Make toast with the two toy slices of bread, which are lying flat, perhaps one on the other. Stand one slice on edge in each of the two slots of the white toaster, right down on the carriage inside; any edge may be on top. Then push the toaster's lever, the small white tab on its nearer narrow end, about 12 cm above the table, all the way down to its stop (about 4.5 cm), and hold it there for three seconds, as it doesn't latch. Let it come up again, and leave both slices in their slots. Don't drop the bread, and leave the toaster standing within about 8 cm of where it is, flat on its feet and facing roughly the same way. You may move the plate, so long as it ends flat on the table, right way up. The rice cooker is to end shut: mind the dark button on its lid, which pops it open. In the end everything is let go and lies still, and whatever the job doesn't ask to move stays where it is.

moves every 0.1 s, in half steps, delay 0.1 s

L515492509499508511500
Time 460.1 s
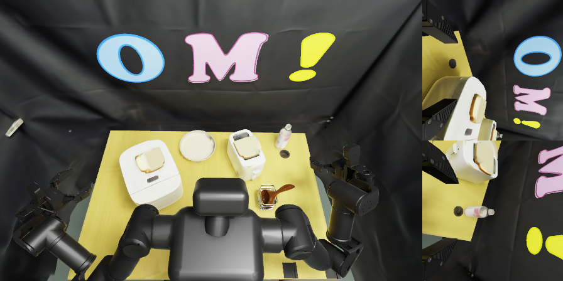C557 R618739388472558576594500534108e610750285 L367742365548527583587501450108e402754271

L530484520497514522500
L542478528498520530500e465464481
L545480528497522532500e460456478
L545484526496522534500
L546482527496520534500
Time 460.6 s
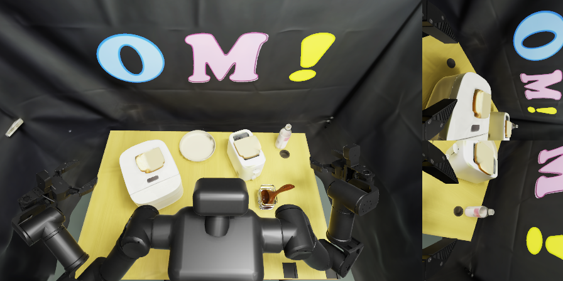C557 R618739388472558576594500534108e610750285 L375737370552539576577518438108e395748269

L545478528496520534500e459454499
L545478528497522532500e454446500
L547484524497524532500
L550486525499524531500
L551488524502526529500
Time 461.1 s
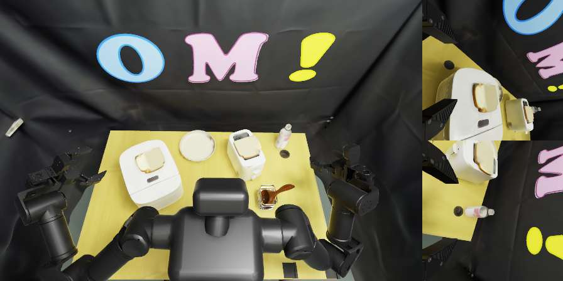C557 R618739388472558576594500534108e610750285 L386732377552556565556536425108e386737271

L552490521504528528500
L550494519505528526500e473460514
L552494518508530524500e474460515
L551502514508530524500
L551504514509530521500
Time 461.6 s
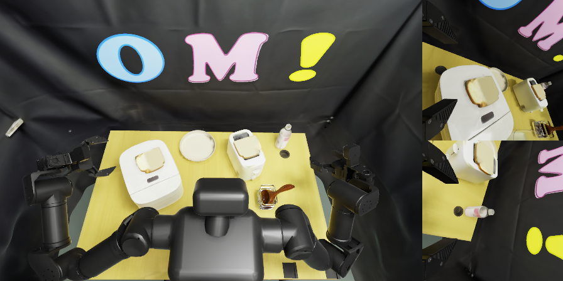C557 R618739388472558576594500534108e610750285 L400729383552565555522552417108e379728277

L552502515509530521500
L551500516510530523500
L551498516510530523500
L551498516509530521500
L549500515509532521500
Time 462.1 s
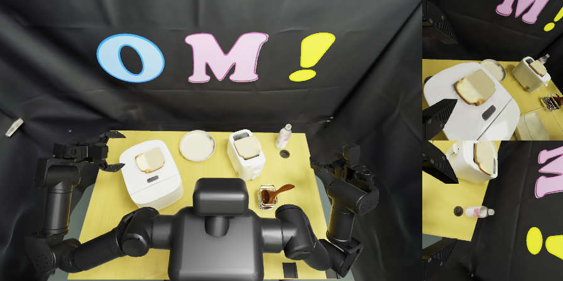C557 R618739388472558576594500534108e610750285 L412729386553571547492559420108e375722284

L548500516510530523500
L551500516512530521500
L552500515510532520500
L552502515510532520500
L552502515512530519500
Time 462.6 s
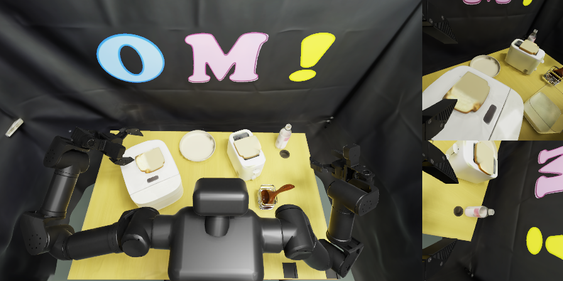C557 R618739388472558576594500534108e610750285 L426729390551576539459562433108e371711294

L557504514512532516500
L557504514514532515500
L555506513513532513500
L558506513513532513500
L558508513513532513500
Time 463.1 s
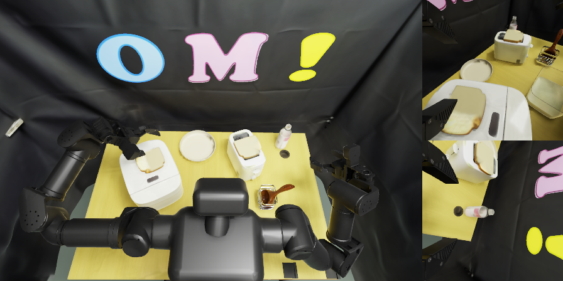C557 R618739388472558576594500534108e610750285 L441729394552578534435562457108e371697306

L560508512514534512500
L558508513514534512500
L558508513514532512500
L559506515514532512500
L561506513514534512500
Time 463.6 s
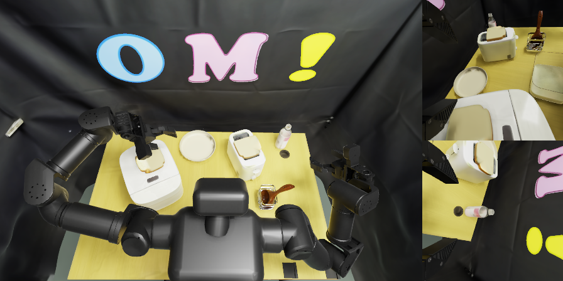C557 R618739388472558576594500534108e610750285 L457730397553579529420559487108e376682319

L561506513514534512500
L561506513514532512500
L563506512516532511500
L564508511515534509500
L567510511515534509500
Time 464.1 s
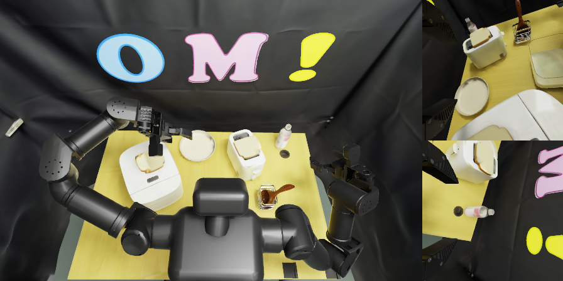C557 R618739388472558576594500534108e610750285 L474732400554581524416549524108e387671335

L567510511516534508500
L570512509515534506500
L572514508515534506500
L572516508516534505500
L573516506515534503500
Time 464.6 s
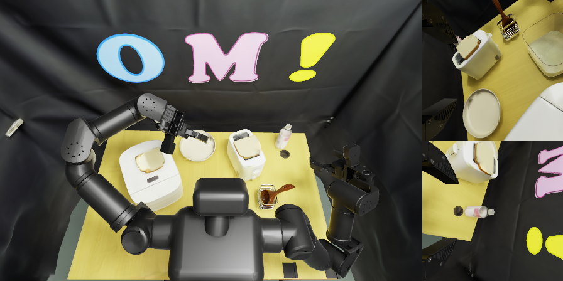C557 R618739388472558576594500534108e610750285 L490735403555581519424539552108e399667346

L545510503508520501500
L545510503510520503500
L557514509514526505500
L548512500508520504500
L545512503510520503500
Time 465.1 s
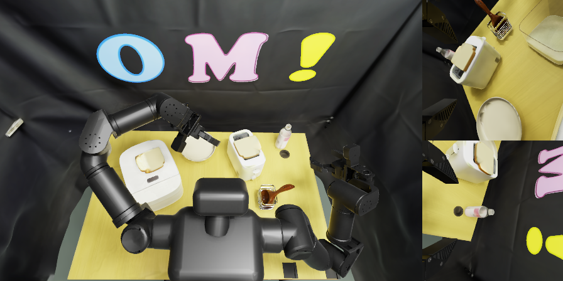C557 R618739388472558576594500534108e610750285 L504738404556581516437530572108e410667354

L557514509512528503500
L547510499507520502500
L545510503510520503500
L557516509515528503500
L548512500508520501500
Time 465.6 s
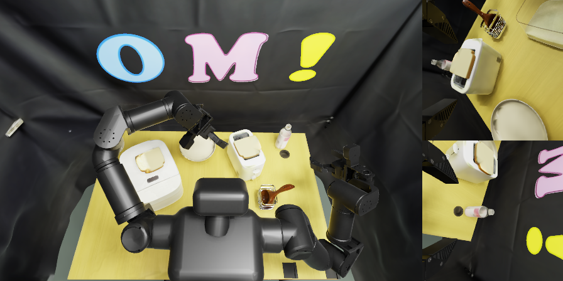C557 R618739388472558576594500534108e610750285 L518742406557582512456518588108e421667359

L544516501507518502500
L555524506512524503500
L554524498510520503500
L548528500508518501500
L549534505510520500500
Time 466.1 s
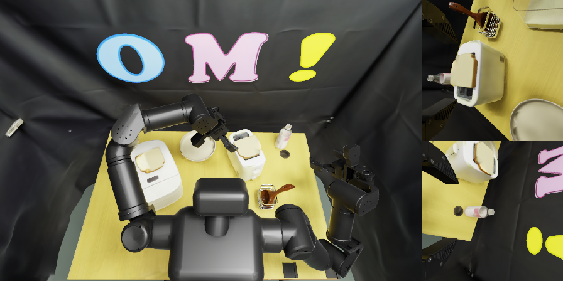C557 R618739388472558576594500534108e610750285 L530747407557582509471509595108e431669363

L549538498508520501500
L533528500505512504500
L527520499504510502500
L524518502504508499500e516524511
L520520500503508500500e512526509
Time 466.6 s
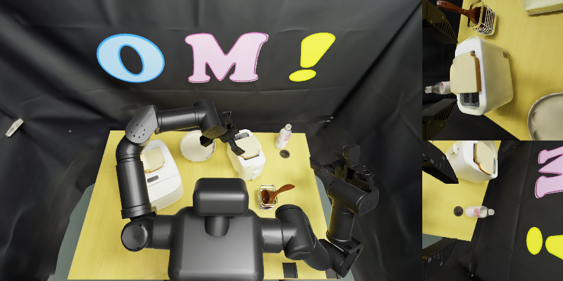C557 R618739388472558576594500534108e610750285 L539754407557582507484503599108e439672365

L519516498503506500500
L517510499
L513508500502504499500
L508508501
L507508502501504502500
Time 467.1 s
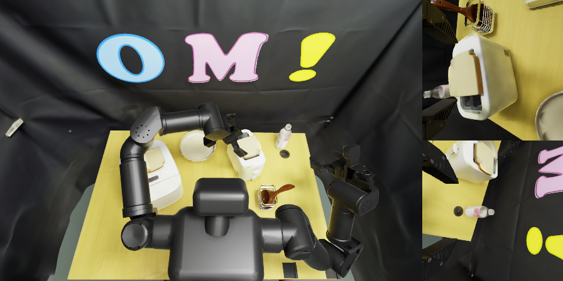C557 R618739388472558576594500534108e610750285 L542756407557582506488501599108e441676366

L508508501
L510506500503502500500e504516505
L506506501e499518506
L506504498
hold
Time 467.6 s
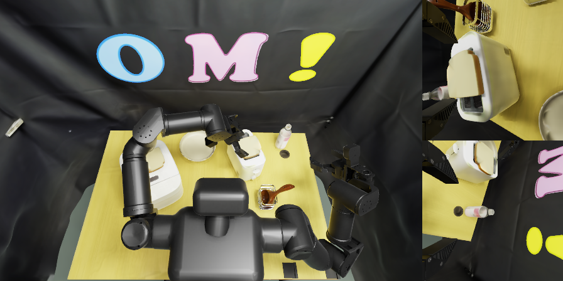C557 R618739388472558576594500534108e610750285 L544758407557582506489500599108e443678367

hold
hold
L491518507500504500500
L484534512
L483532511498502501500
L492526503
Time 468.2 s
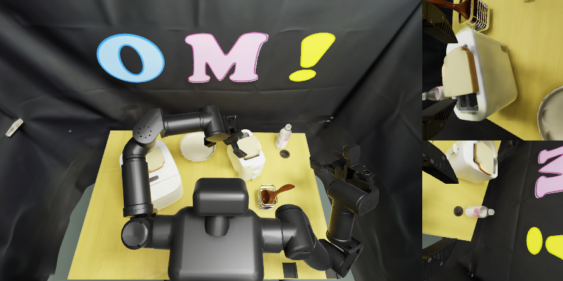C557 R618739388472558576594500534108e610750285 L542762408557582505492500600108e442680367

L498524501
L499520498
L502514493500496500500
L505512491500494500500e495520504
L505510486e495522504
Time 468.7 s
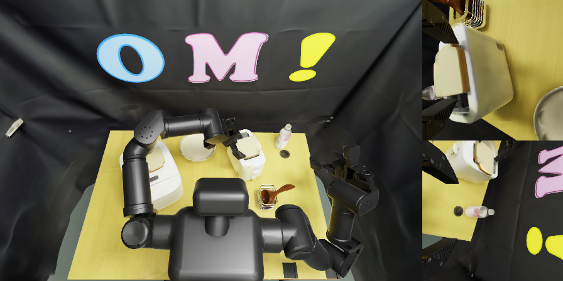C557 R618739388472558576594500534108e610750285 L542766408556582507489499599108e442683368

L508504497499490498500
L510502503499484498500
L508502501499484498500
L510502503500484500500
L510502503500484500500
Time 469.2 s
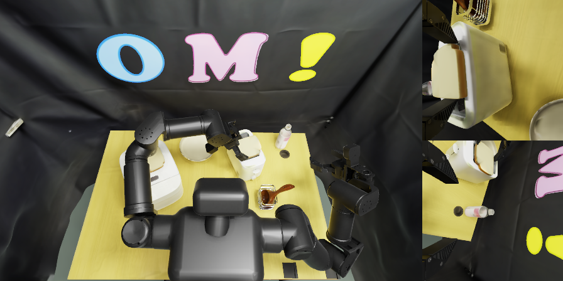C557 R618739388472558576594500534108e610750285 L544767408556582513477500597108e443686369

L512500503500484500500
L507500502500490500500
L504500499
hold
hold
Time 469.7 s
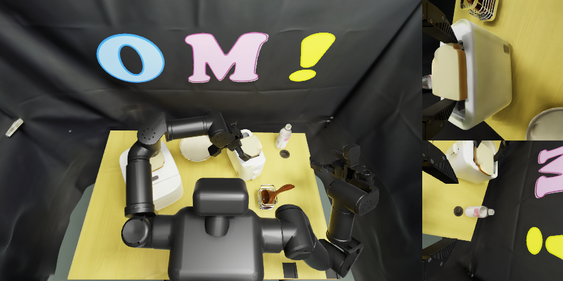C557 R618739388472558576594500534108e610750285 L545767409554582518470499595108e444687369

hold
L499498498499500498481
L499498498499500498481
L497496500500500500484
L496500498498500501491
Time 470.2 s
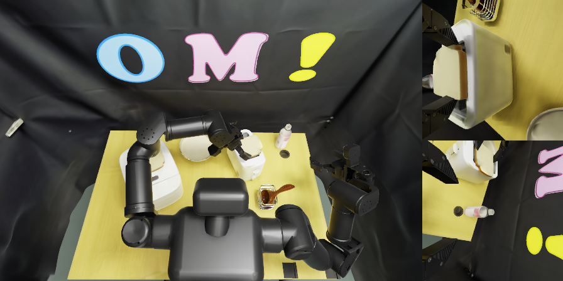C557 R618739388472558576594500534108e610750285 L545766409555582518470500595099e444687369

L495498496498500501491
L496496498500500500491
L496470498
L496444498
L497420502495490496490
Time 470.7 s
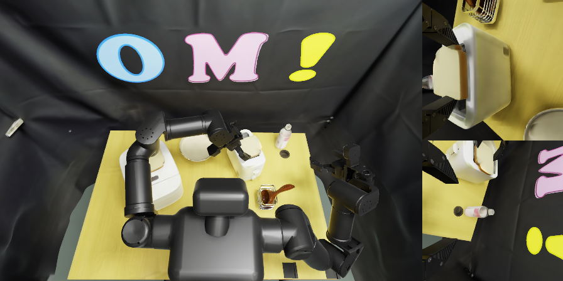C557 R618739388472558576594500534108e610750285 L544764408554582517470501595099e443686369

L494414502491482495490
L495438509487474493490
L496464508483468491490
L495482506481468492490
L495486506481468492490
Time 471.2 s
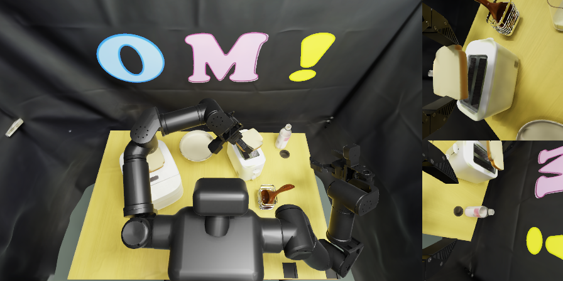C557 R618739388472558576594500534108e610750285 L543750407555582517452514586099e442681368

L496484505481468492490
L495484504480468490490
L495484504480468490490
L494486505481468492490
L496488501481470492490
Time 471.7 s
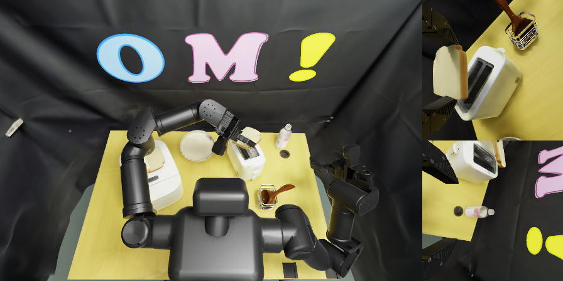C557 R618739388472558576594500534108e610750285 L542746407556581519430534562099e438684368

L496488501481468492490
L496486501481468492490
L498486497480470490490
L497486500480470490490
L496486498481470492490
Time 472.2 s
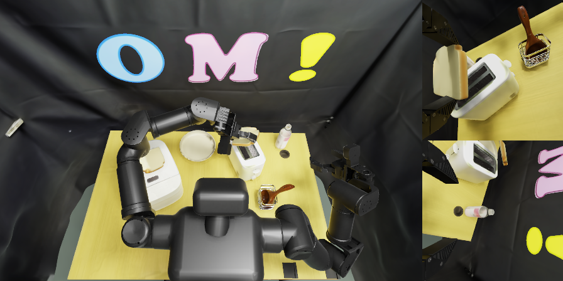C557 R618739388472558576594500534108e610750285 L542743407556580520419549532099e433686368

L496484498481468492490
L498484497481468492490
L498486497481472492490
L498488497483474491490
L497492500491484495490
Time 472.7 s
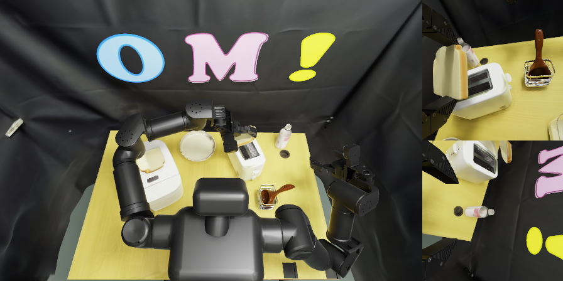C557 R618739388472558576594500534108e610750285 L541740407556580522418557500099e428689367

L499496498
hold
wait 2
L503496500499500498490e500500500
L511492494494498492490e500500500
L523486487487494487490e500502500
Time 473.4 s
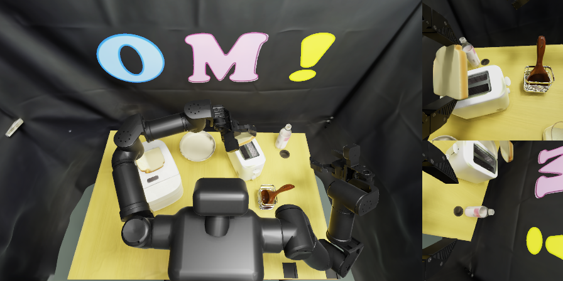C557 R618739388472558576594500534108e610750285 L542739406558579520420560497099e427689367

L532480483482492481490e498504501
L542474480476490473490e497506500
L545466480471486469490e497506500
L545462486467482467490e497506500
L545460493464478467490e497508500
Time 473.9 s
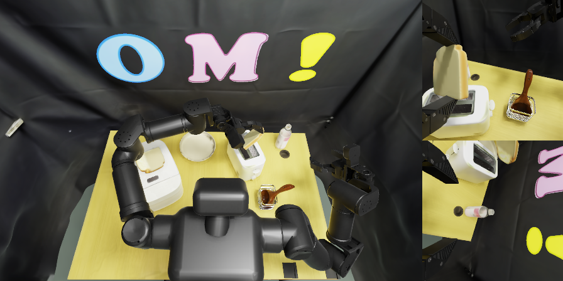C557 R618739388472558576594500534108e610750285 L553730401574566510438574472099e427690367

L541458504461474467490e497508500
L535460513459470466490e497508500
L528464524458468469490e494510499
L520476532458464472490e494510499
L512488539458462475490e494510499
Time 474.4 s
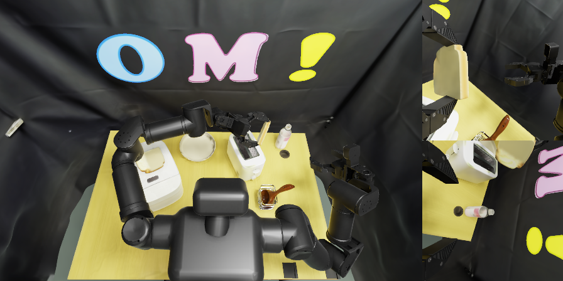C557 R618739388472558576594500534108e610750285 L562720405588545512475568432099e426692367

L502502542458462482490e494510499
L493518543457462487490e496510498
L488528540460462491490e494510499
L483540533461464495490e494508499
L479548522463466498490e494508499
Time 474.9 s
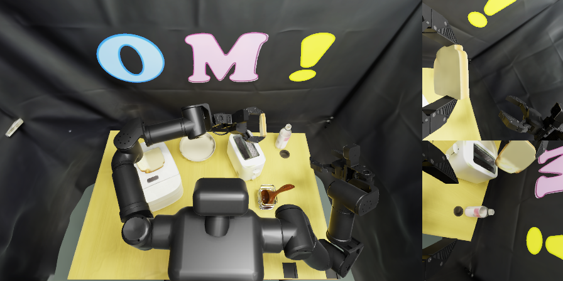C557 R618739388472558576594500534108e610750285 L561724415587542527510537408099e425695367

L474552515467470503490e494508499
L474556505469476506490e496508498
L476550501474478505490e497506500
L478544497478482504490e497506500
L481540495482486506490e497504500
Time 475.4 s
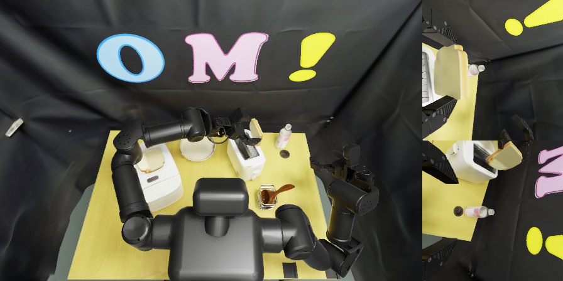C557 R618739388472558576594500534108e610750285 L555736417579552533530515406099e424696366

L484530495486490505490e500504500
L492516496492496503490e500502500
L496506498e500502500
hold
hold
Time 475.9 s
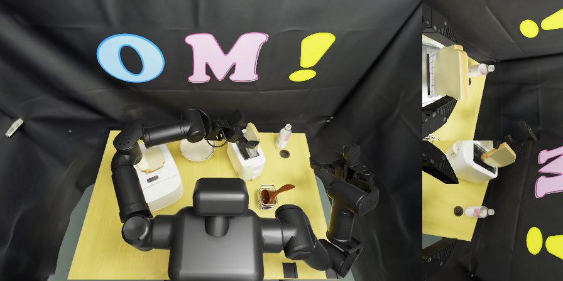C557 R618739388472558576594500534108e610750285 L553741416575557532534508406099e424697366

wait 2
L500524503
L498546501
L499568498
L499566498
L499554498
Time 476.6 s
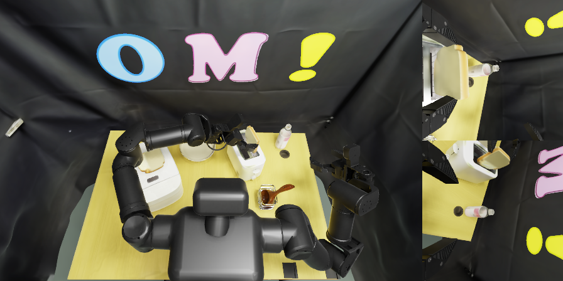C557 R618739388472558576594500534108e610750285 L553750416575557533535508407099e424701366

L500542497
L502536499
L502532499
L502526499
L502520499
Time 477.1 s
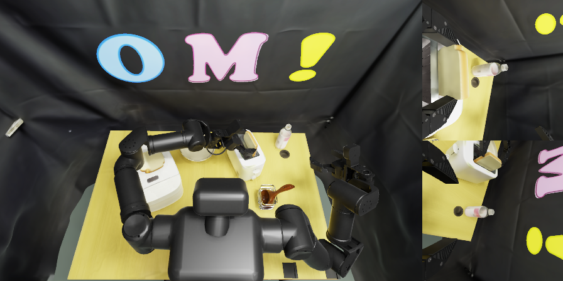C557 R618739388472558576594500534108e610750285 L553759416575557533535508407099e425706366

L502514499
L502510499
L502510499
L502512499
L502512499
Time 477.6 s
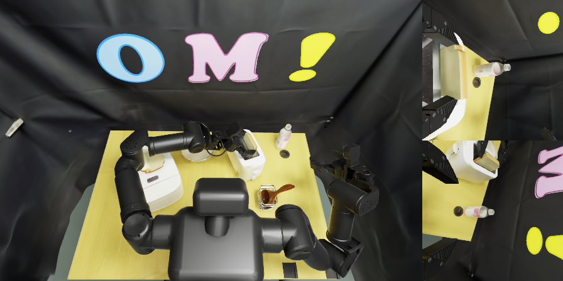C557 R618739388472558576594500534108e610750285 L552763416575557533535508407099e425708366

L502510499
L502508499
L502506499
hold
hold
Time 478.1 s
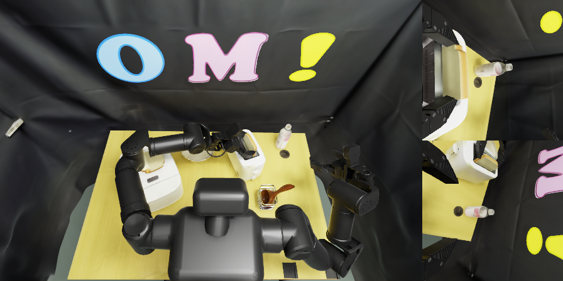C557 R618739388472558576594500534108e610750285 L553764416575557533535508407099e425709365

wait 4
L500500500503500500514
L500500500503500500510
L500500497500500500508
hold
hold
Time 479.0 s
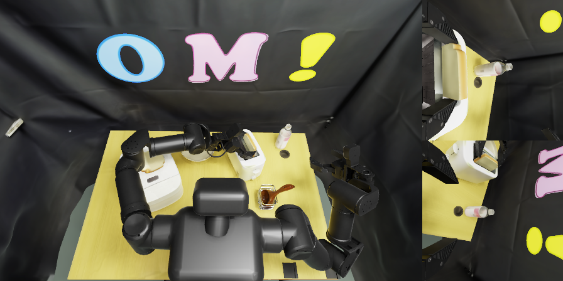C557 R618739388472558576594500534108e610750285 L553764416575557533535508407107e425709365

hold
hold
hold
L475482491
L452464481
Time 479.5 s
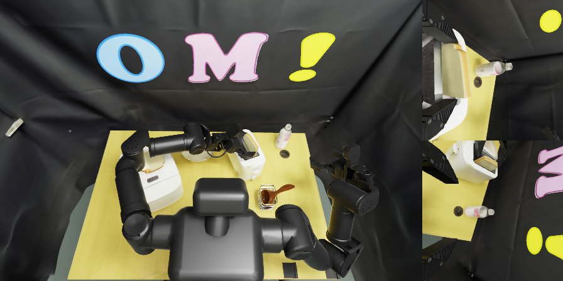C557 R618739388472558576594500534108e610750285 L551764415575557533535508406108e423708365

L440456481496498505500
L440458478493498511500
L440458481494496512500
L464470493498498507500
L464474493497498510500
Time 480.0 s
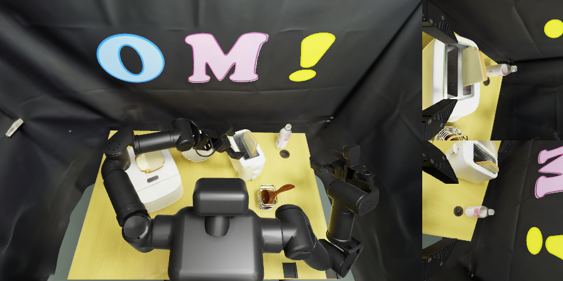C557 R618739388472558576594500534108e610750285 L537755410570564532537506407108e412700362

L446474486489496516500
L436462489491494517500
L462470497497496510500
L461476492496496511500
L445480484488494517500
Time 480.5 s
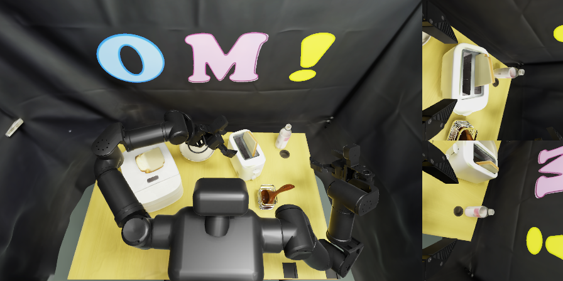C557 R618739388472558576594500534108e610750285 L526751407561574528539503408108e408692360

L433468491489492519500
L460474501496494511500
L457480500496496511500
L440484488488494517500
L433478491489492519500
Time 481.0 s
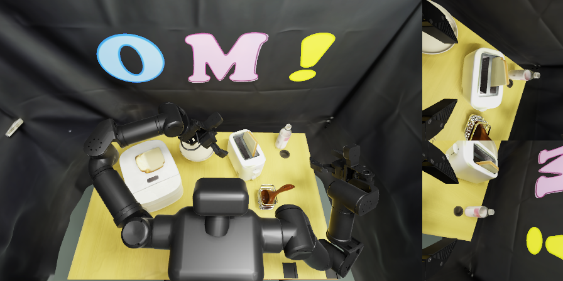C557 R618739388472558576594500534108e610750285 L511747402548585522544499410108e406683357

L432480494490492520500
L428486492487492523500
L434486496489492519500
L434488493489492519500
L429492490486492521500
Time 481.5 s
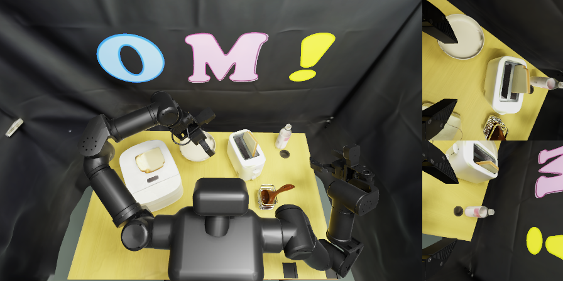C557 R618739388472558576594500534108e610750285 L495744399532594515549497413108e407675355

L435494495488492520500e513452487
L438494495489492519500e515448486
L428494492487492523500
L433494491489492521500
L437492491489492519500
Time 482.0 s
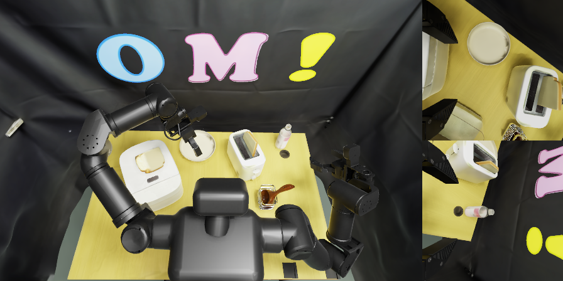C557 R618739388472558576594500534108e610750285 L478743396513599505555496416108e409666353

L431494490486492521500e520458487
L437494491488492520500e523456487
L432496494490492520500
L425502492488492520500
L431506493488492520500
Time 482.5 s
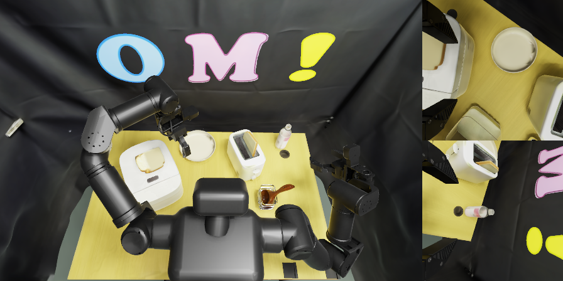C557 R618739388472558576594500534108e610750285 L459743392495600492561496421108e414658351

L434514493489492521500e529470495
L436522496489494519500e526484500
L440524498491494517500
L455518497493496513500
L469518499493496508500
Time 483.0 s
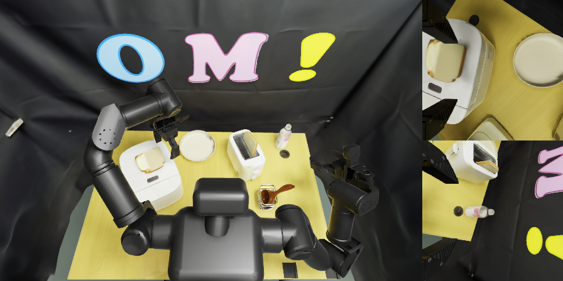C557 R618739388472558576594500534108e610750285 L445748391481597482565499424108e419654351

L474518500495498506500e520486500
L477516500495498506500e528478496
L477508503498498507500
L482508503
L490506503500498503500
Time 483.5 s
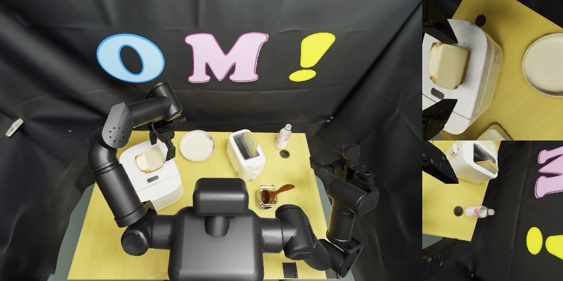C557 R618739388472558576594500534108e610750285 L440751391477595479566499425108e423653351

L490506500e528480494
L490506503498498504500e535474493
L482502503
L487504503
L492502503e516488495
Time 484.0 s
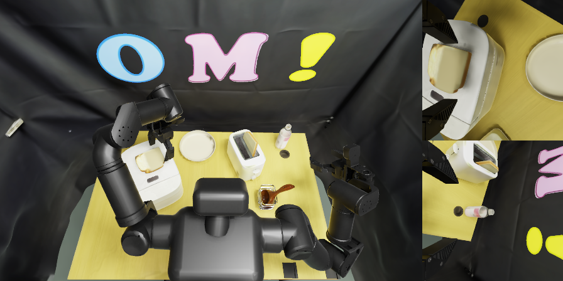C557 R618739388472558576594500534108e610750285 L438753391475594477567500426108e427650351

L496500501e519488495
L496496501
hold
hold
hold
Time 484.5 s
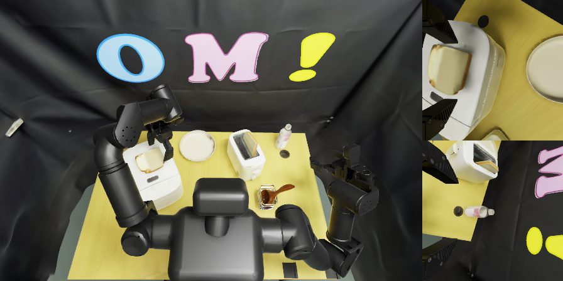C557 R618739388472558576594500534108e610750285 L437754391475594477567500426108e428649350

L500516500497502500500
L500532497
L499538496494502499500
L500524497
L502516493499504498500
L505512491500508500500
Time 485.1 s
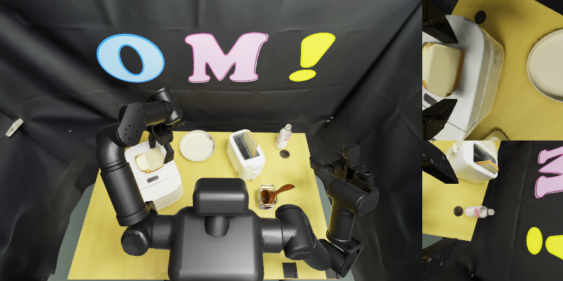C557 R618739388472558576594500534108e610750285 L437759391475594475566498425108e428652352

L504508489500506500500e505494496
L498504494500512500500
L491502495500516500500
L493502491499516498500
L494500492500516500500
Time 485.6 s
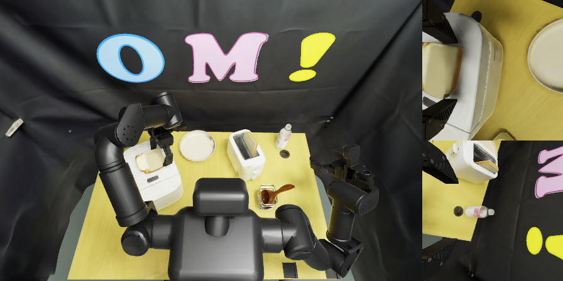C557 R618739388472558576594500534108e610750285 L436761389473594478557497418108e427650351

L495500494500516500500
L494502492499518498500
L495502494500512497500
L499500496
hold
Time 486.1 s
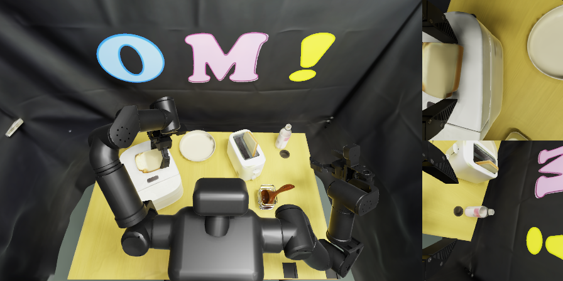C557 R618739388472558576594500534108e610750285 L435761388471594482547497412108e425649349

hold
hold
L507502502500508500500
L511502504502516499500
L512502503500516497500
L504500499500510497500
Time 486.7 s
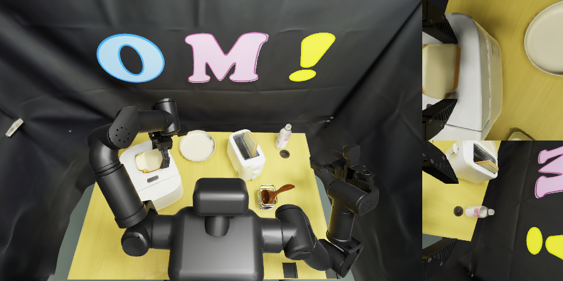C557 R618739388472558576594500534108e610750285 L436762389470594484541497409108e424649349

L495500496
L491500495500502497500
L489502496e474504492
L495500496
hold
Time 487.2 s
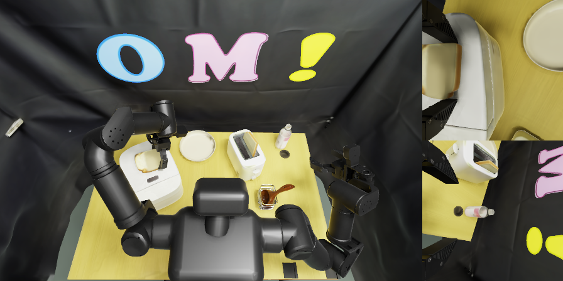C557 R618739388472558576594500534108e610750285 L435762388472595486538497407108e421649347

hold
hold
hold
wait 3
L500498500502502499484
L500496500502502499484
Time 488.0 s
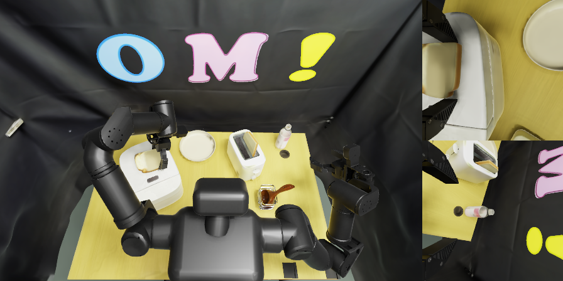C557 R618739388472558576594500534108e610750285 L435762387472595485537497407106e421649347

L501494502502500499486
L502498499500500500492
L502500496497500500495
L502498496497500500495
L507474499500500500495
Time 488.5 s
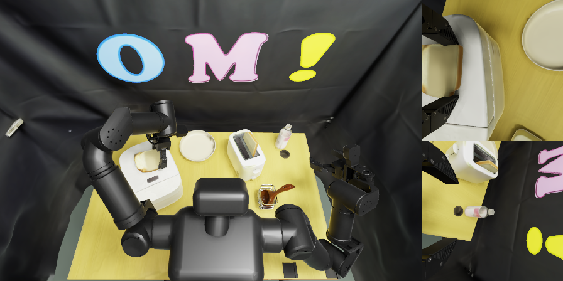C557 R618739388472558576594500534108e610750285 L436760388472595486537497407097e420648346

L511450504502498499505
L539430515505500491500
L564424524509500483500
L575442525512500476500
L574466524513500475500
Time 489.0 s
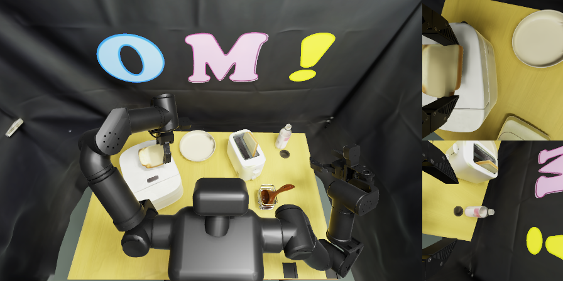C557 R618739388472558576594500534108e610750285 L447746390482598489537496407097e421643342

L566480520510498477500
L569478520509500475500
L570478522510500474500
L566482520512498476500
L566482520512498476500
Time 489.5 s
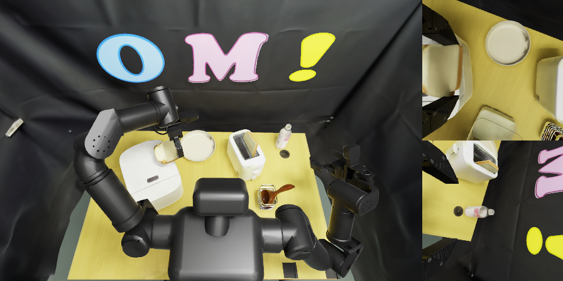C557 R618739388472558576594500534108e610750285 L463742394502600496537496407097e417643340

L570482519510500474500
L563484517509500475500
L563484517509500475500
L568484519510498474500
L559488515507498477500e479524509
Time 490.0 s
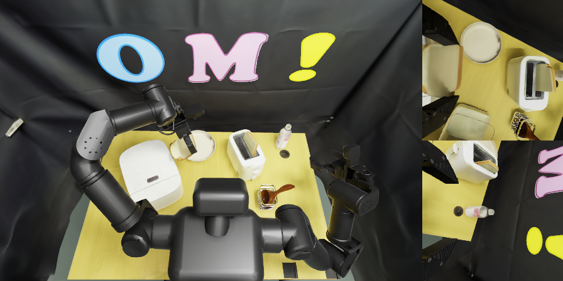C557 R618739388472558576594500534108e610750285 L482738399526596506537496407097e413647341

L560490512509500475500e475528510
L568490513511500471500
L557490509507500477500
L556494510507500477500
L567492514511498471500
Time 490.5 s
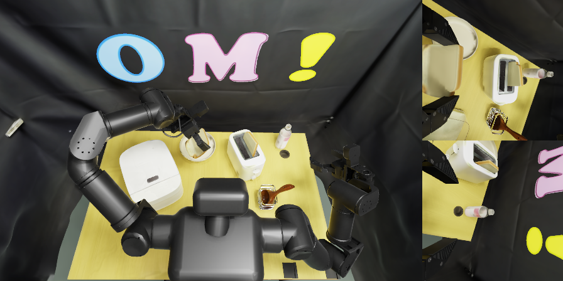C557 R618739388472558576594500534108e610750285 L497735402546588514537495407097e407653343

L551496506507498479500
L552496505506500478500
L567492511511500471500
L546500507508500478500
L548500503507500477500
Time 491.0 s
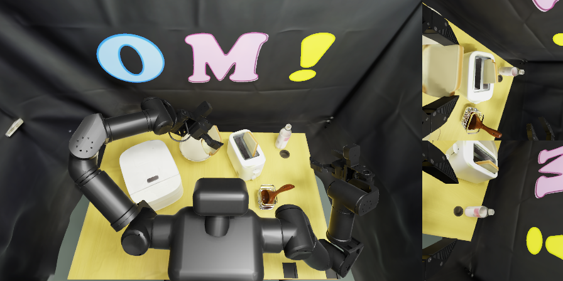C557 R618739388472558576594500534108e610750285 L511734404563575520536494407097e404660346

L563492512511498471500
L546500504505500481500
L548502506506500478500
L565496515511498471500
L549504508506500478500
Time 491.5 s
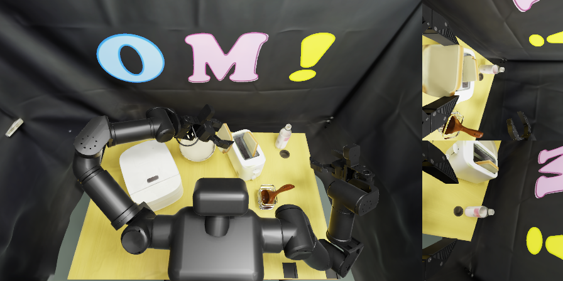C557 R618739388472558576594500534108e610750285 L524732408577558526536495407097e403668350

L547508509505500481500
L552504518508498478500
L549510515505500481500
L533508513503500488500
L525504513504498489500e511534514
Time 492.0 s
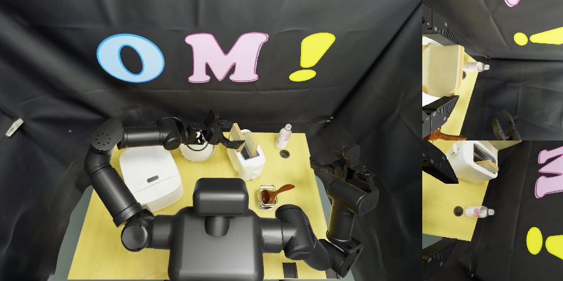C557 R618739388472558576594500534108e610750285 L537734410586542529535493406097e408679357

L523504513504498489500e510534513
L521506511503500490500
L516504511502500493500
L513502510
L511502507502498496500
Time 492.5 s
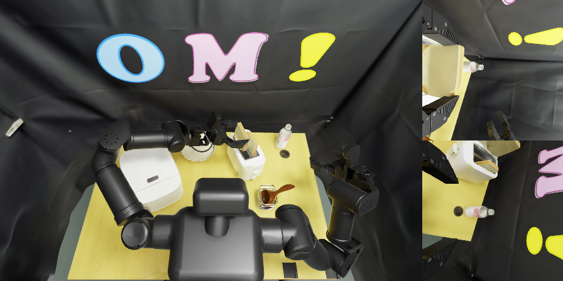C557 R618739388472558576594500534108e610750285 L542735413589535530535493406097e411685360

L511498507
L509502505502500496500
L509500505
L508502507502498496500
L506498505
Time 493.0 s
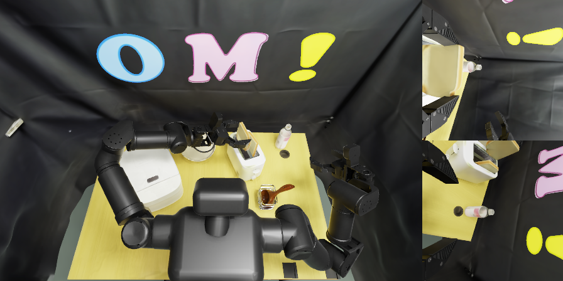C557 R618739388472558576594500534108e610750285 L544735413589532531535493406097e412687361

hold
L500498503
L498498504
L498498504
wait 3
L500524500
L500546500499500498500
L499570498
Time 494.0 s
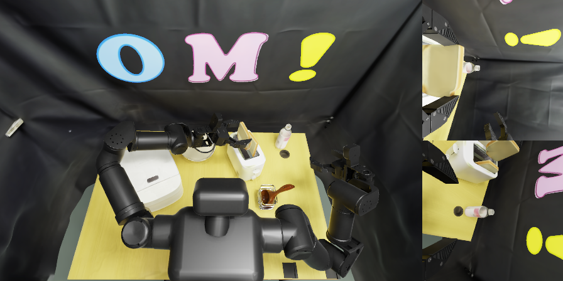C557 R618739388472558576594500534108e610750285 L545739414590530532535494407097e413690362

L499568498
L499556498
L500544497
L502538499499502498500
L502534499
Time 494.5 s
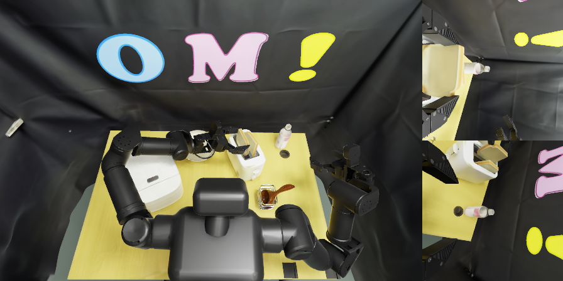C557 R618739388472558576594500534108e610750285 L544750414590530532535493407097e415697363

L500528500
L500520497
L502514496
L500512497
L500510497
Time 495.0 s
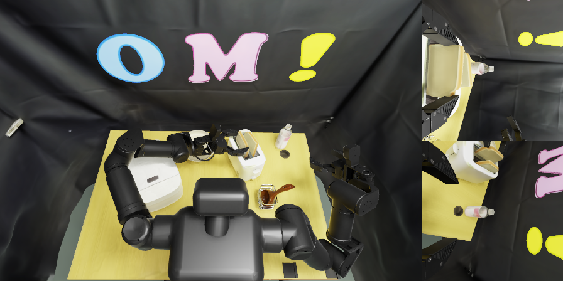C557 R618739388472558576594500534108e610750285 L544755415590530531535492407097e417701364

L500512497
L502514496
L502514496
L500510497
L502506499
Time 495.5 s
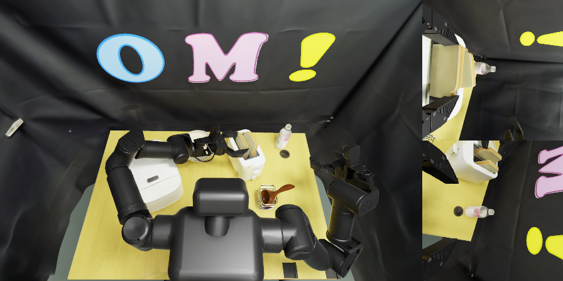C557 R618739388472558576594500534108e610750285 L544758414590530531535492407097e417702364

hold
hold
hold
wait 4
L499500498497500500514
L500500500499500498511
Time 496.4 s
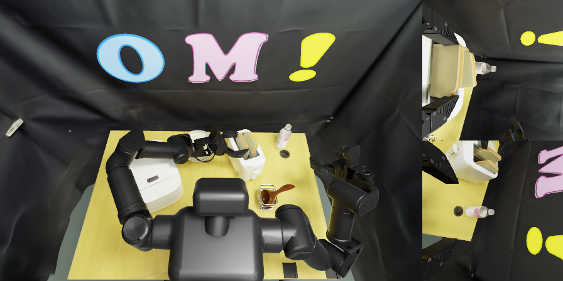C557 R618739388472558576594500534108e610750285 L545758414590530531535492407098e417703364

L500500500500500500509
L500500500500498500505
hold
hold
hold
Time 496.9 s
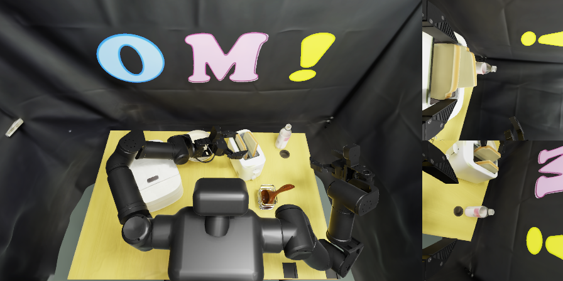C557 R618739388472558576594500534108e610750285 L545759414590530531535492407108e417702363

hold
L474482490
L451466480
L448466469511506507500
L460472455519514515500
L474480454523516517500
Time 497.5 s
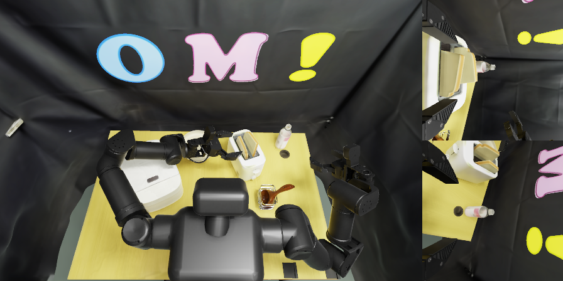C557 R618739388472558576594500534108e610750285 L536754409590531530532497405108e409697360

L483484458525516519500
L487490457526516520500
L488488461528516519500
L489490460528516519500
L488492461526516520500
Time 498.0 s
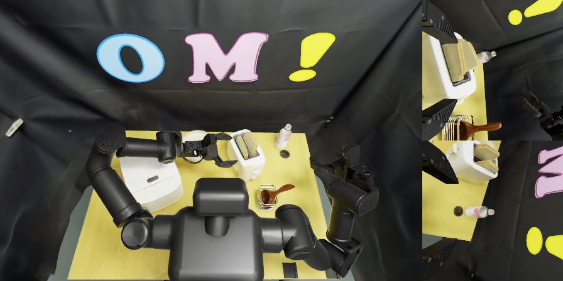C557 R618739388472558576594500534108e610750285 L532750398588540525516524404108e405686357

L495494461525518519500
L500496464526518518500
L510502467528518519500
L518504468528516519500
L525508470528516519500
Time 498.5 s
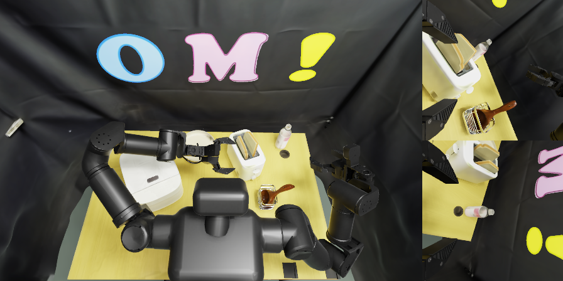C557 R618739388472558576594500534108e610750285 L533750388583551522494549413108e408675356

L528510471526518520500
L529510472526518520500
L530508474528518519500e547468509
L530508474528518519500e550470509
L532506473526518518500
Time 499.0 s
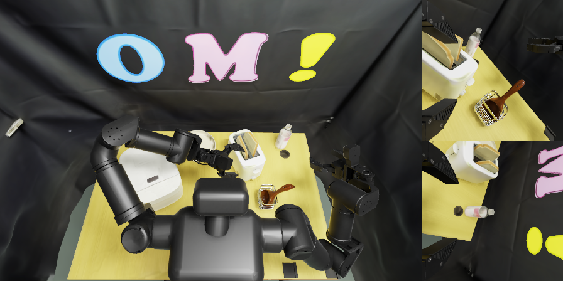C557 R618739388472558576594500534108e610750285 L539754382577560523471564429108e419667358

L521502481516512511500
L516504485515510509500
L514506489517510512500
L519506482516510511500
L513502490511506507500
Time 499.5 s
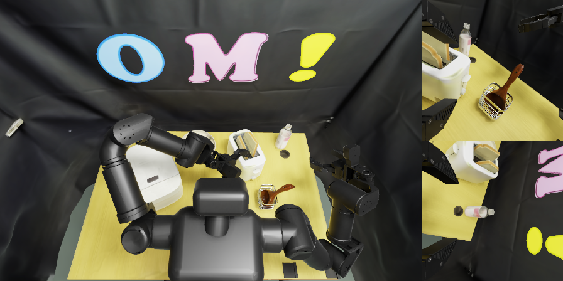C557 R618739388472558576594500534108e610750285 L544755378572564525458570443108e428661359

L510502490509506505500
L509502493509506505500e508504504
L510502490508506504500e506508505
L510502490505504504500
L508502491506504505500
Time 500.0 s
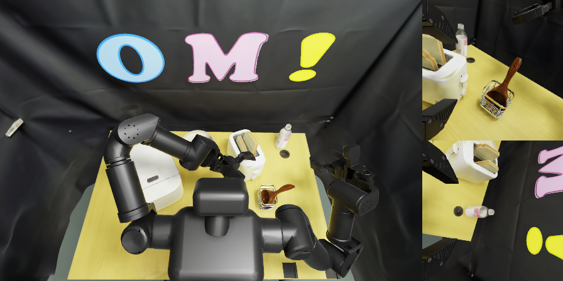C557 R618739388472558576594500534108e610750285 L546756376571566526453572449108e432660359

L508502491506506505500
L508502494505504504500e502510506
L505500496e496514508
L504500495
hold
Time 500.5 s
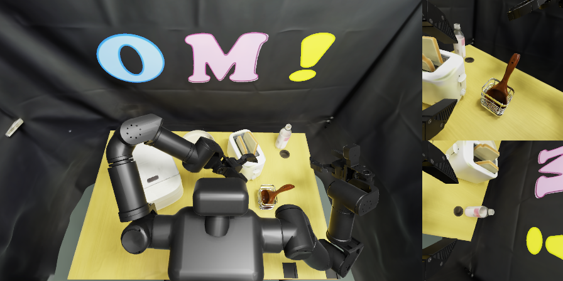C557 R618739388472558576594500534108e610750285 L547756375569567527449572453108e434661360

hold
hold
L509512505505504504460
L519524511509506505460
L524532514509506508460
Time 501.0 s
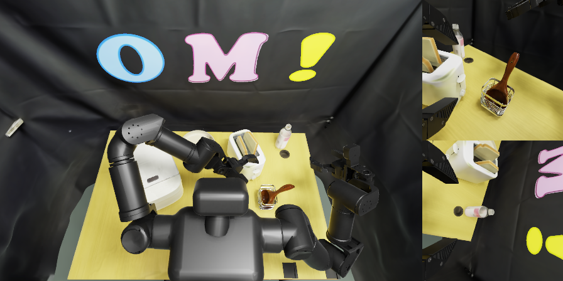C557 R618739388472558576594500534108e610750285 L549757375569567527447573456096e435662360

L524532514509504508460e530534520
L525530516511506507460e524540522
L529530508508506504460
L526532510508506507460
L523534513508506507464
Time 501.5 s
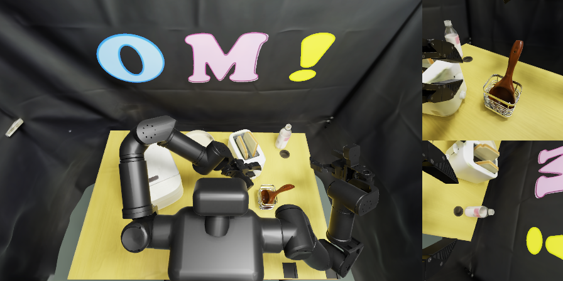C557 R618739388472558576594500534108e610750285 L556766378566569529440572466024e444669364

L513540510505502504476e511552517
L505544504502500503490e496564521
L502548496
L505542496
L498534497e493542511
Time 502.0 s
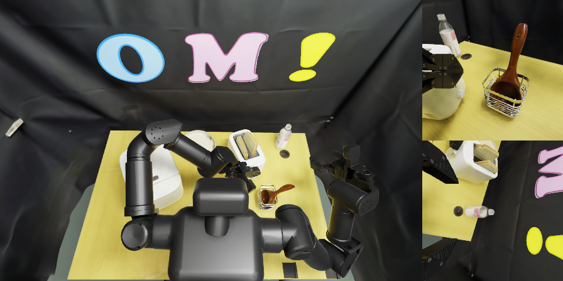C557 R618739388472558576594500534108e610750285 L558775380566569531438573470000e447679367

L495534496e487548510
L495534496
L495534496
L495526496
L495524496e488538504
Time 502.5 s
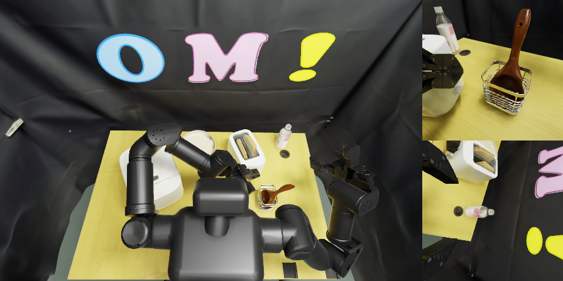C557 R618739388472558576594500534108e610750285 L558780380566569531438573470000e446686369

L495524496e484544505
L496522495
L496520495
L495520496
L495520496e488532501
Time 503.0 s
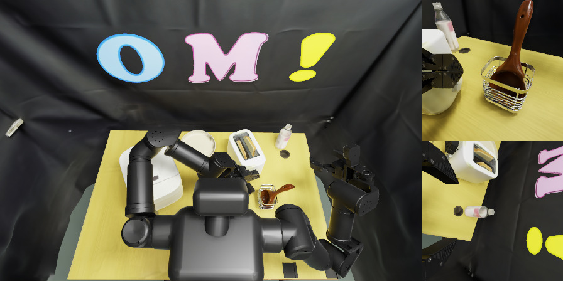C557 R618739388472558576594500534108e610750285 L558783380566569531438573469000e444692369

L495520496e486538501
L494520495
L491520492
L489520493
L489520493
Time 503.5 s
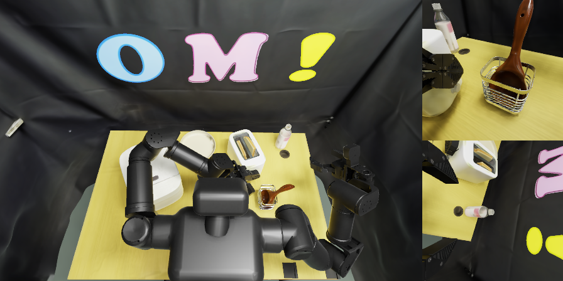C557 R618739388472558576594500534108e610750285 L559783381567568532439574470000e443696369

L489518493
L489518493
L489520493
L489520493
L489518493
L489518493
L489520493
L489520493
L489518493
L489518493
L489520493
L489520493
L489518493
L489518493
L489520493
L489520493
L489518493
L489518493
L489520493
L489520493
L489518493
L489518493
L489520493
L489520493
L489518493
L489518493
L489520493
L489520493
L489518493
L489518493
L489520493
L489520493
L489518493
L489518493
L489520493
L489502493
L489486493
L491470495
L496460498e479492499
L497456500e479494499
L499458498
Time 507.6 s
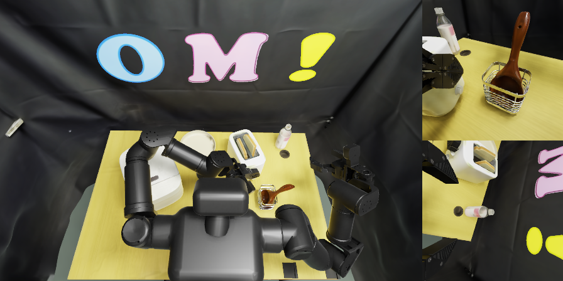C557 R618739388472558576594500534108e610750285 L558776380565569531438572469000e440692369

L491452492
L485444487
L468432475
L454422467
L470450478
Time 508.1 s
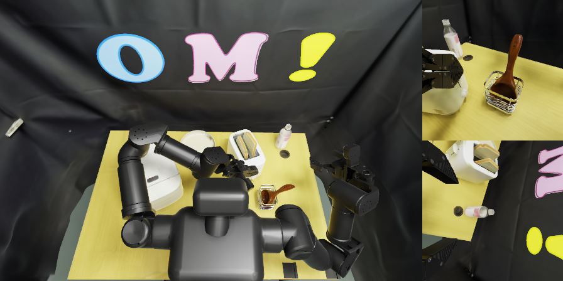C557 R618739388472558576594500534108e610750285 L552763377564570531437571468000e434687368

L494480492
L499500498
L499500498
hold
hold
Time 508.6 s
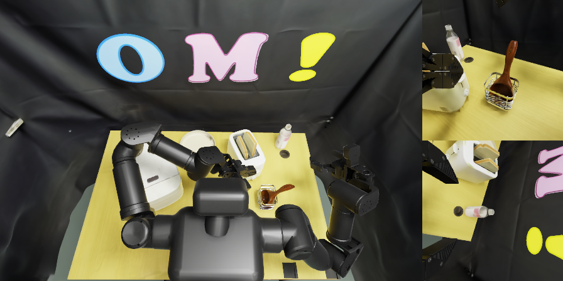C557 R618739388472558576594500534108e610750285 L550759375565570531438572469000e429683366

hold
L488486494500500500540
L474472490500500500540
L469462486502500499540
L468460485502500499540
L469462483500502500540
L469462486500502500540
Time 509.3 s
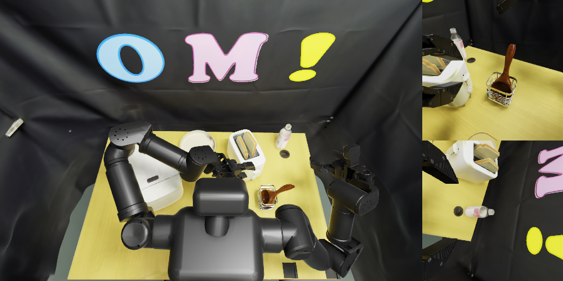C557 R618739388472558576594500534108e610750285 L542751372565570531438571469061e422679363

L472462486502500499540
L472464486502500499534
L484478489500502500522
L496492495500502500511
L502498499
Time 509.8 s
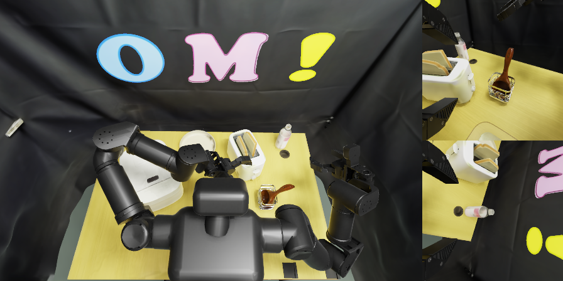C557 R618739388472558576594500534108e610750285 L537745369565570531438572469106e415676360

hold
hold
hold
hold
hold
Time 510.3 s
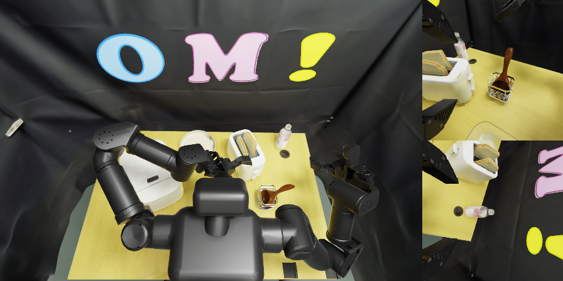C557 R618739388472558576594500534108e610750285 L537745369565570530437572469108e415676360

hold
hold
hold
hold
hold
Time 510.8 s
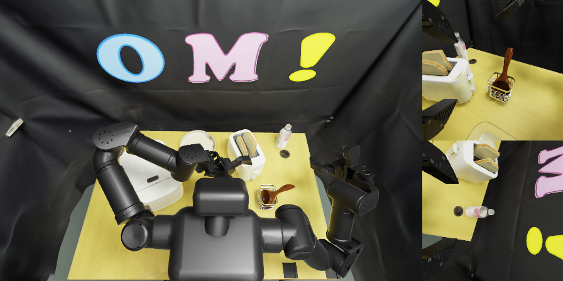C557 R618739388472558576594500534108e610750285 L537745369565570530437572469108e415676360

hold
hold
hold
hold
hold
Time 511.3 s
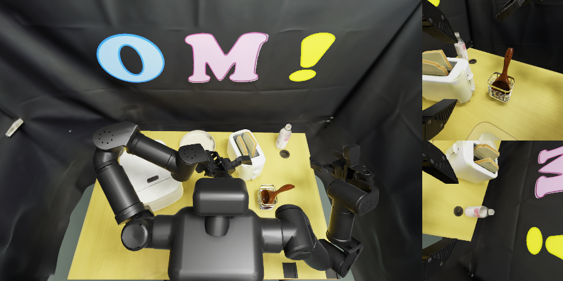C557 R618739388472558576594500534108e610750285 L537745369565570530437572469108e415676360

done
